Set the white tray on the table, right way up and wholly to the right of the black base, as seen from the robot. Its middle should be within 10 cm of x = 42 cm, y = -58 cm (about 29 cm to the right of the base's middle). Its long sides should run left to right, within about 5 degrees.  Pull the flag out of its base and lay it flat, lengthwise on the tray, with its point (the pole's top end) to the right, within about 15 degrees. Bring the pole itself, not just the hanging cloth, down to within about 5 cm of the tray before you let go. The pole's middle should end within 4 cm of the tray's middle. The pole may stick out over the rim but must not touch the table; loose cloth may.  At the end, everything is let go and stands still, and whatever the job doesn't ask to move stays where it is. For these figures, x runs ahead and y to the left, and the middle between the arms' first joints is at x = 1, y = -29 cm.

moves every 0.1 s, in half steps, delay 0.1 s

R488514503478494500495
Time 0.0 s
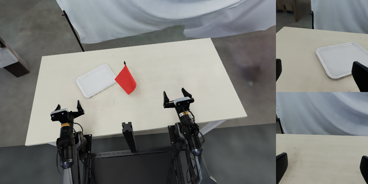C562 R544694355479511597598503521100 L401705339479526594598500522100

R475528507456490499495
R458530512436484499492
R450526515430482500494
R439516526425480506490
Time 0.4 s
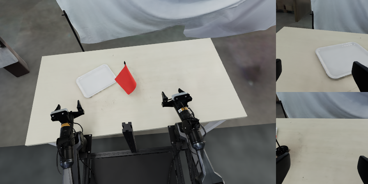C562 R538699358472545585596510526088 L401705339479526594598500522100

R434508537425480508493
R419498564426476512489
R410490587430474514492
R403492610440474518489
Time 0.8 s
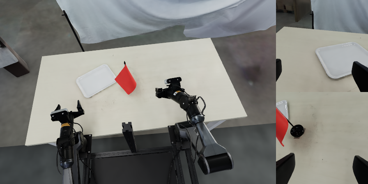C562 R525699370459573555591528530074 L401705339479526594598500522100

R402496624447476520492
R402508628460478520490
R398516628468476521494
R394526621476476521492
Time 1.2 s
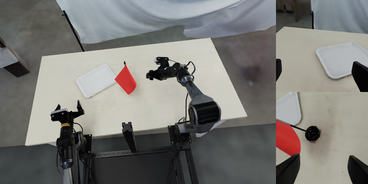C562 R512702390448579533585543531063 L401705339479526594598500522100

R389534617479474522494
R382542606486474521492
R379550597490474521494
R370556582494474521492
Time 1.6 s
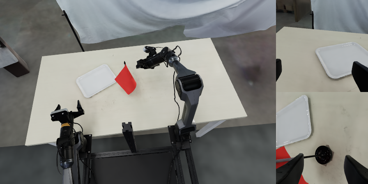C562 R494710410437575519576554536053 L401705339479526594598500522100

R365562572496472522495
R369562554500474522494
R375560541502474520500
R401544521502480516500
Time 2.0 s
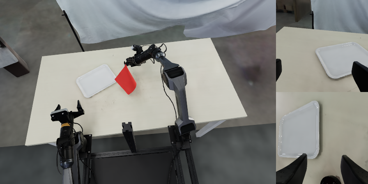C562 R471724422427568508563563546044 L401705339479526594598500522100

R426530512502484514500
R459508504501490510500
R480494500501494506500
R492488497
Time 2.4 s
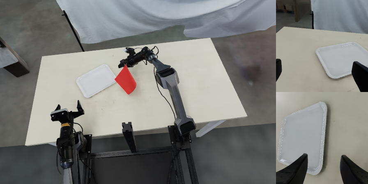C562 R465728423425565505559565548044 L401705339479526594598500522100

R494488497
R494488497
R494488495
R494490495
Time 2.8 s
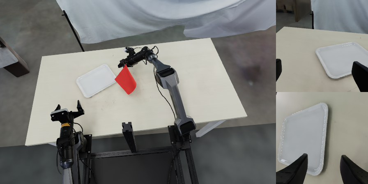C562 R464728423424565504558565549044 L401705339479526594598500522100

R496494498
R498496500
hold
hold
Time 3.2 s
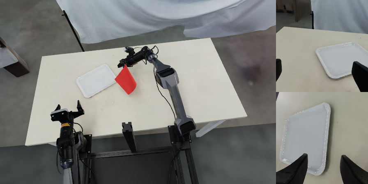C562 R464727423424564504557565549044 L401705339479526594598500522100

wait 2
R483520488497500488500
R464540476497500475500
R452564465496502465500
R446582460494502463500
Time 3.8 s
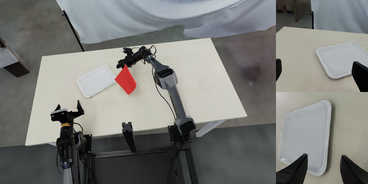C562 R459730419429571501562561549044 L401705339479526594598500522100

R457580471497504474500
R470572483500504484500
R486554498503506492495
R493542505504506496495
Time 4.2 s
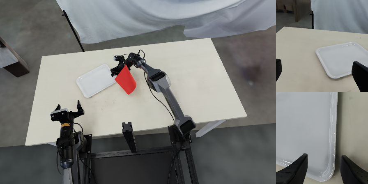C562 R451742413437578499568555549041 L401705339479526594598500522100

R496534504502506496489
R496532502502504496491
R496530500502504498489
R498528500500504498493
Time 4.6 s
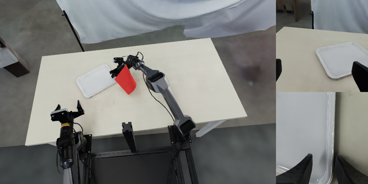C562 R450745412438578500568554549028 L401705339479526594598500522100

R502524504500504498492
R504522502500504498495
R502520502500502498478
R502518502500502498480
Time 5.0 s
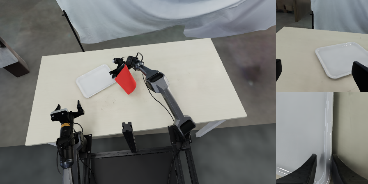C562 R450746412438578500569554548008 L401705339479526594598500522100

R502514502500502498493
R502512502500502498493
R502512502500502498493
R502512502
R502512502
R502510502
R504510502
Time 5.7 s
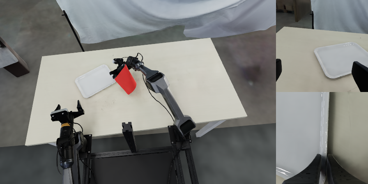C562 R450746413438578500569554548008 L401705339479526594598500522100

R504510502
R504510500
R504508500
R504508500
R504508500
R504508500
R504506500
R504506500
R504506500
R504506500
R502506500
R504506500
R504506500
R502506500
R502506500
R513490505
R523474509500502500493
R540474516500504500493
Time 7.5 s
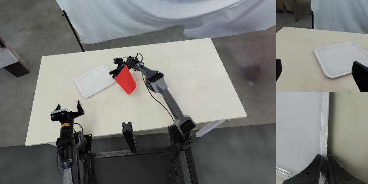C562 R449746413438578501569554548008 L401705339479526594598500522100

R558472524500506500493
R569472532500506500493
R573472534500508500493
R574472536500508502493
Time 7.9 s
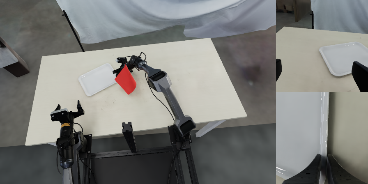C562 R458746416439579503572553545008 L401705339479526594598500522100

R578472537500508502493
R584474539500508504493
R588474540500510504493
R592472540500510504493
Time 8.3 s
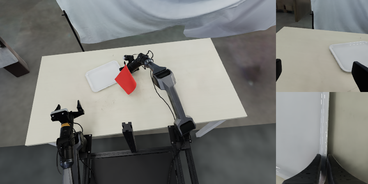C562 R470746422439579506574553541008 L401705339479526594598500522100

R596472541502510502493
R604474542502510502493
R608472542502510504493
R620474541500510504493
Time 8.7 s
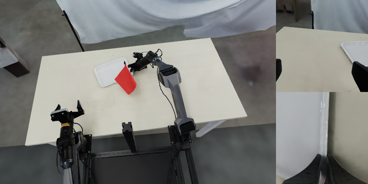C562 R486746428440579511577553536008 L401705339479526594598500522100

R626472542500512504493
R635474535500512504493
R638474529502514502493
R639474513502512502493
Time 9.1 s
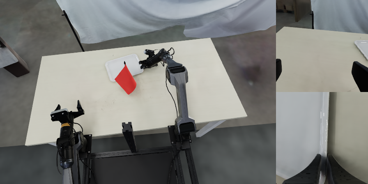C562 R507746435441579516579554529008 L401705339479526594598500522100

R642474503502512502493
R640476485502512502493
R640476473502512502493
R633476458502512502493
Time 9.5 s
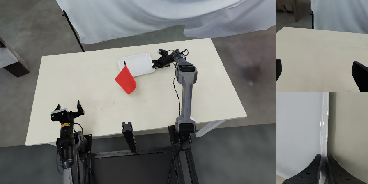C562 R532746433442579521582554520008 L401705339479526594598500522100

R628476450504512502493
R624476437504512502493
R620476433506510503493
R615476426506510501493
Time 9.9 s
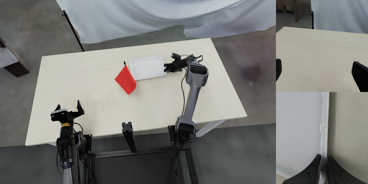C562 R550746423443579524582555514008 L401705339479526594598500522100

R611478422508510501493
R603482423508508501493
R599488424508508499493
R579488442508504499493
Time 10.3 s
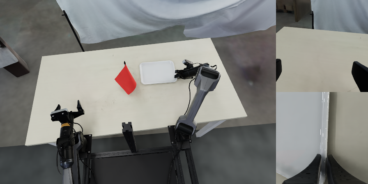C562 R567746410444578529582556508008 L401705339479526594598500522100

R559490456506502497493
R535490478506498497493
R521488490506496497493
R513488495506496497493
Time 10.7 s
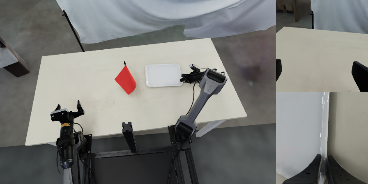C562 R573746405444577531582557506008 L401705339479526594598500522100

R512488497507496495493
R510488499507494495493
R510488499507494495493
R510488501507494495493
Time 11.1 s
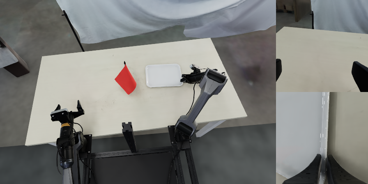C562 R573746404444577531582557506008 L401705339479526594598500522100

R510488501505494494493
R508488501504494496493
R508490501504496496493
R506490503504496496493
R504490504504496498493
R501490506
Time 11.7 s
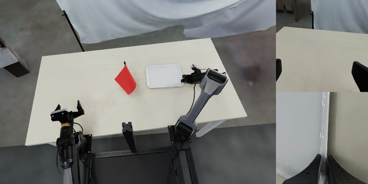C562 R574746403445578530583556507008 L401705339479526594598500522100

R499492506
R499492508
R499494506
R499494506
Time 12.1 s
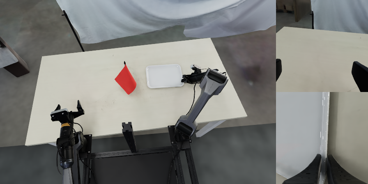C562 R574746403445578531583555509008 L401705339479526594598500522100

R500496504
R500498504
R500498504
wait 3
R500498502500504500519
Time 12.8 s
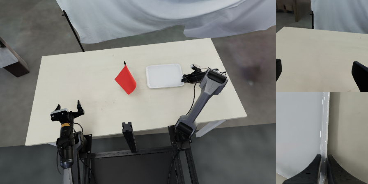C562 R574745404445578531583555510008 L401705339479526594598500522100

R500498502500504500519
R496494500500504502518
R492498497495504506505
R506478499495504506500
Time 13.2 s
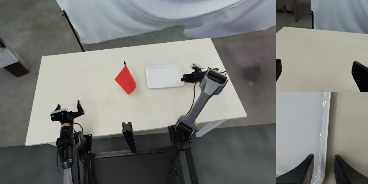C562 R576745405447579532585552511029 L401705339479526594598500522100

R522458498495504506500
R513432493501500506500
R495414487505496507500
R438410475517486508506
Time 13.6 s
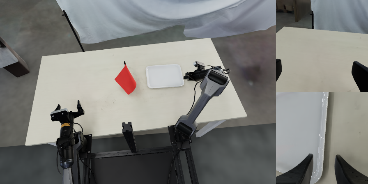C562 R579737405449579534586550514029 L401705339479526594598500522100

R393408468525480507506
R357410460533474508507
R341410463538470506505
R345410465540472504506
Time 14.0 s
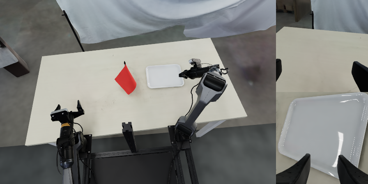C562 R561721400444573540582544535039 L401705339479526594598500522100

R349410465540474504500
R351410466540474506506
R351410466538474506505
R353410466538474506507
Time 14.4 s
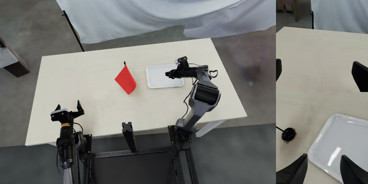C562 R537706394438563546574530560047 L401705339479526594598500522100

R353410464538476506505
R355412462538476504506
R355412462536476504500
R365418465532476503506
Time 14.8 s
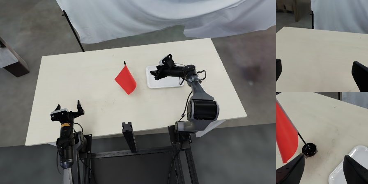C562 R513691389431553549563511577055 L401705339479526594598500522100

R375422468530478505500
R404436477523484507500
R429452484515490506500
R463472492505496507500
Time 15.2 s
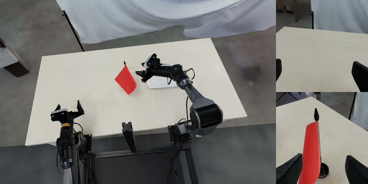C562 R495680384424545547551496586058 L401705339479526594598500522100

R482486496499500506500
R492494497495502506500
R494496497495502508500
R494496495493502507500
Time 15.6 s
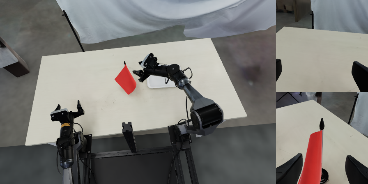C562 R494679384424544548551494586058 L401705339479526594598500522100

R494496495493502507500
R496498496493500505500
R496500496496500504500
R496500496
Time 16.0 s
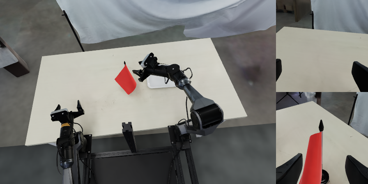C562 R493678384424543548552496585058 L401705339479526594598500522100

hold
hold
hold
hold
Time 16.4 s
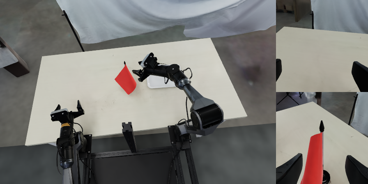C562 R493678384424543548552497585058 L401705339479526594598500522100

hold
R485508508
R468514517
R445524528
R431532541
R433532543502500498496
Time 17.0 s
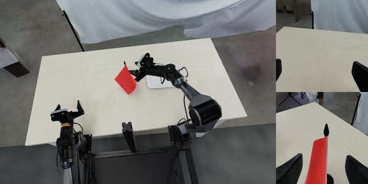C562 R485681386423543546551499586058 L401705339479526594598500522100

R441530540
R456524533502500498493
R465520528502500498495
R480512520502500498485
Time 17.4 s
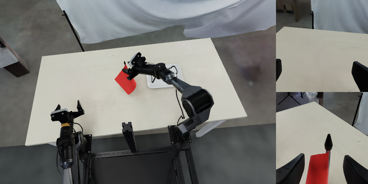C562 R476686391423544546551498586047 L401705339479526594598500522100

R489508513502502498487
R495504510502500498460
R497504508502500498462
R499504508502500498477
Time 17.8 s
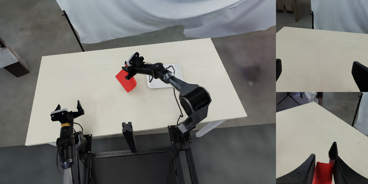C562 R476686392424544547551497586008 L401705339479526594598500522100

R498504504500500500493
R496504500498500502494
R498504500496500502494
hold
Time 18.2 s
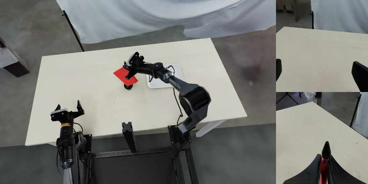C562 R476686393424543548551496586007 L401705339479526594598500522100

hold
R498504496
R498502496
R498502496
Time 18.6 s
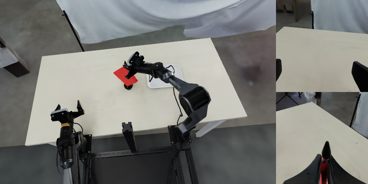C562 R476686393424543548552496585007 L401705339479526594598500522100

R498502496
R498502496
R498502496
R498502496
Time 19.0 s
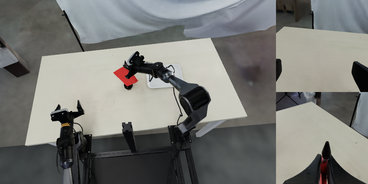C562 R476686393424543548552497585007 L401705339479526594598500522100

R498502496
R498502496
R498502496
hold
R498478498
R498456498
R498440498
R498432496
R499446494
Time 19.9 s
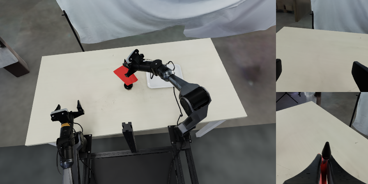C562 R475682392424546546552500586007 L401705339479526594598500522100

R504462502508500501494
R507470513516500498494
R508472517518502498494
R510472519518502498494
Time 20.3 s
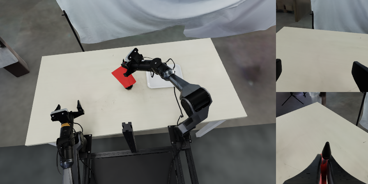C562 R474680390422546543550505586007 L401705339479526594598500522100

R510472519518502498494
R510474517514504498494
R509482513510504499494
R507492511506504499494
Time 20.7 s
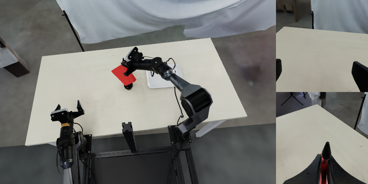C562 R474677391422544545549499587002 L401705339479526594598500522100

R505498507
R502500504
hold
hold
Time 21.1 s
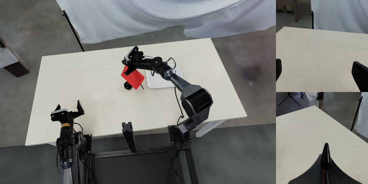C562 R475677392423544546551498586001 L401705339479526594598500522100

hold
hold
hold
hold
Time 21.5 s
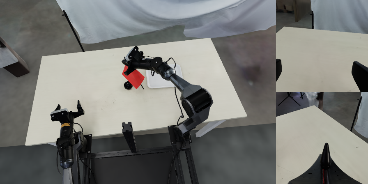C562 R475677392423544546551497586001 L401705339479526594598500522100

hold
R517504506493510505500
R533508512489520511500
R560518523478536518500
R579526529469546523500
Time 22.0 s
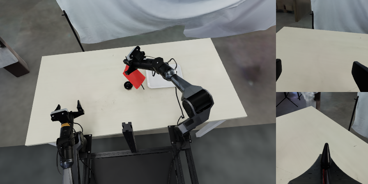C562 R481678395427543553560505580001 L401705339479526594598500522100

R591528534465554526500
R593528534465556528500
R595530533465556528500
R595530533463556528500
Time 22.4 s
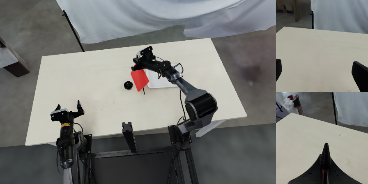C562 R494681400438544565577524559001 L401705339479526594598500522100

R595532531463556530500
R595534531465556528500
R595540529465556526500
R595544529465556524500
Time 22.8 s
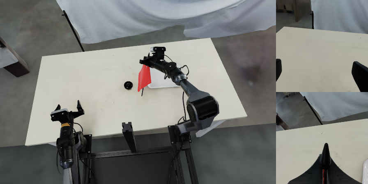C562 R510685406453548574585546525001 L401705339479526594598500522100

R597548529465556526500
R597552529465556526500
R597562529463554524500
R595566529461554524500
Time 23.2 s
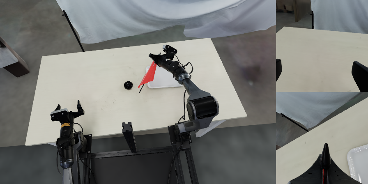C562 R526691411469556576579560488001 L401705339479526594598500522100

R595566531463554524500
R593566530463554526500
R591572528463554526500
R592576526463554526500
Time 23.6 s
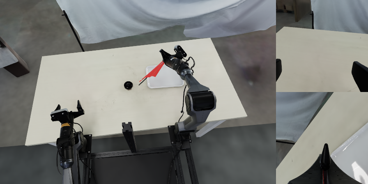C562 R542700417484567572561564454001 L401705339479526594598500522100

R592578524463554526500
R592580524463554526500
R590578522463552526500
R586576519463550524500
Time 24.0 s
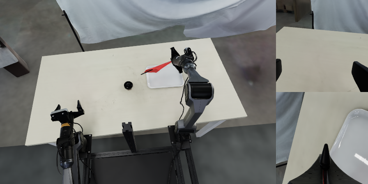C562 R560713423495579561529559425001 L401705339479526594598500522100

R567564513470540519500
R549552507476530516500
R526534499485516508500
R513522495489508505500
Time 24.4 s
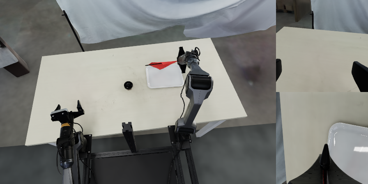C562 R568719425498585553512553416001 L401705339479526594598500522100

R503516492492502501500
R501514492494500501500
R501514492
R501514492
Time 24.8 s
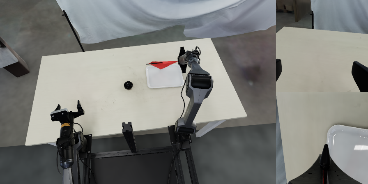C562 R568720425499585552511552415001 L401705339479526594598500522100

R501512492
R500508496
R500504498
hold
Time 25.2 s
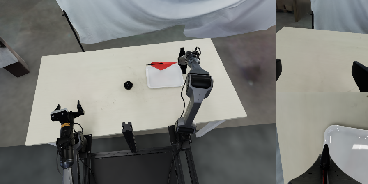C562 R568721424498586551511550414001 L401705339479526594598500522100

hold
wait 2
R501520494498502498500
R501540490494502495500
R502570484491502493500
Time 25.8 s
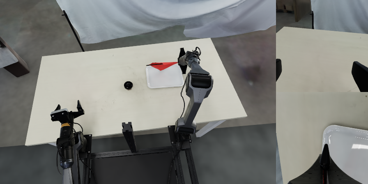C562 R569723423499587549511549414001 L401705339479526594598500522100

R502590480489500489500
R502586482491500489500
R502576486495500491500
R499558492
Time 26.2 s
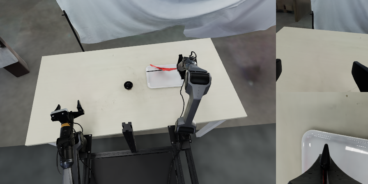C562 R569738419504590543512542410001 L401705339479526594598500522100

R498546496
R498538498
R498534498
R496522500
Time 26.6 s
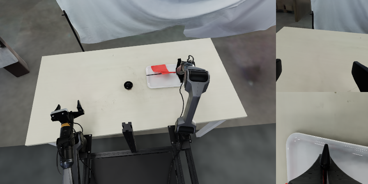C562 R570744419504590543513542410001 L401705339479526594598500522100

R496512500
R496504502
R496502502
R496502502
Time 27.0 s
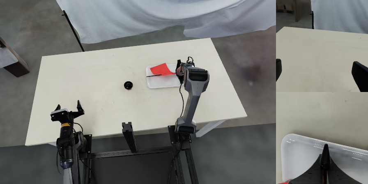C562 R570745418505590543513542410001 L401705339479526594598500522100

R496502502
R496502502
R496500500
hold
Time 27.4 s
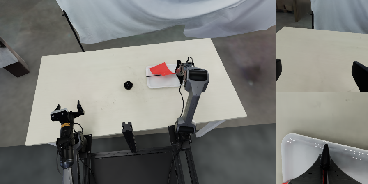C562 R570745419505590544514543411001 L401705339479526594598500522100

hold
hold
hold
hold
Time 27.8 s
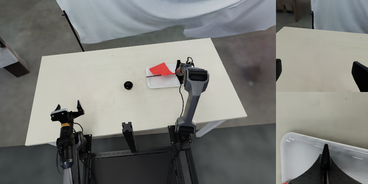C562 R569746418504590544514543411001 L401705339479526594598500522100

hold
R500498502500500500514
R500498500500500500514
R500496500500500500523
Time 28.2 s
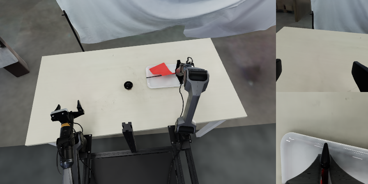C562 R569746418504590544514543411013 L401705339479526594598500522100

R500494500500500500515
R500496500500500500507
hold
hold
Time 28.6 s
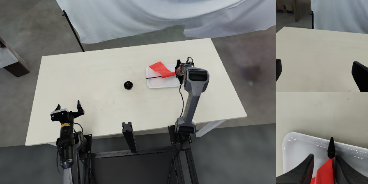C562 R569745419505590544514543411028 L401705339479526594598500522100

hold
hold
R499482490
R498464480
R497448472498500500506
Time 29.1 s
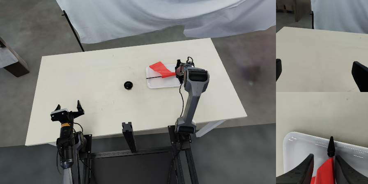C562 R569742418504590544513543411028 L401705339479526594598500522100

R499442470498500500506
R499426468498500498506
R500412466
R500396464
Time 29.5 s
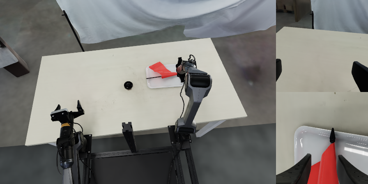C562 R568730414504589545513544411036 L401705339479526594598500522100

R500390466
R503406476
R504428482
R505460490
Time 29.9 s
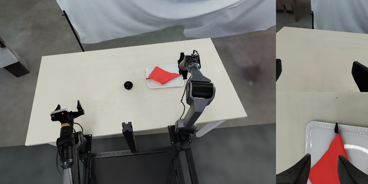C562 R567715409504590544513543411036 L401705339479526594598500522100

R507482495
R508492499
R508494501
R508494503
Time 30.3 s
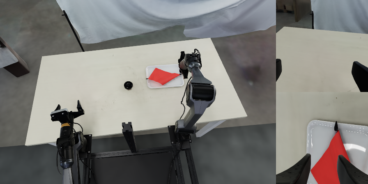C562 R567713408504590543513542410036 L401705339479526594598500522100

R508494503
R508494503
R506496501
R504498500
hold
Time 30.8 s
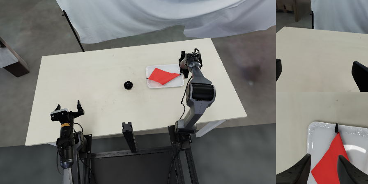C562 R568712408505590544513543411036 L401705339479526594598500522100

hold
hold
hold
hold
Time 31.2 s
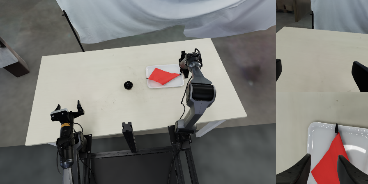C562 R568712408505590544513543411036 L401705339479526594598500522100

hold
hold
hold
hold
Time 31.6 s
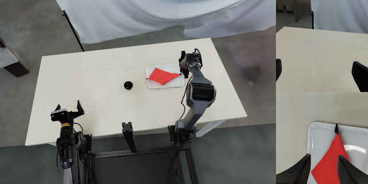C562 R568712409505590544513543411036 L401705339479526594598500522100

hold
hold
hold
hold
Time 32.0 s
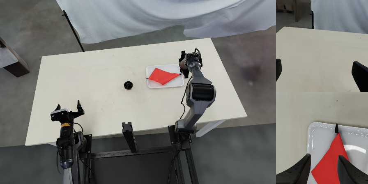C562 R568712409505590544513543411036 L401705339479526594598500522100

done
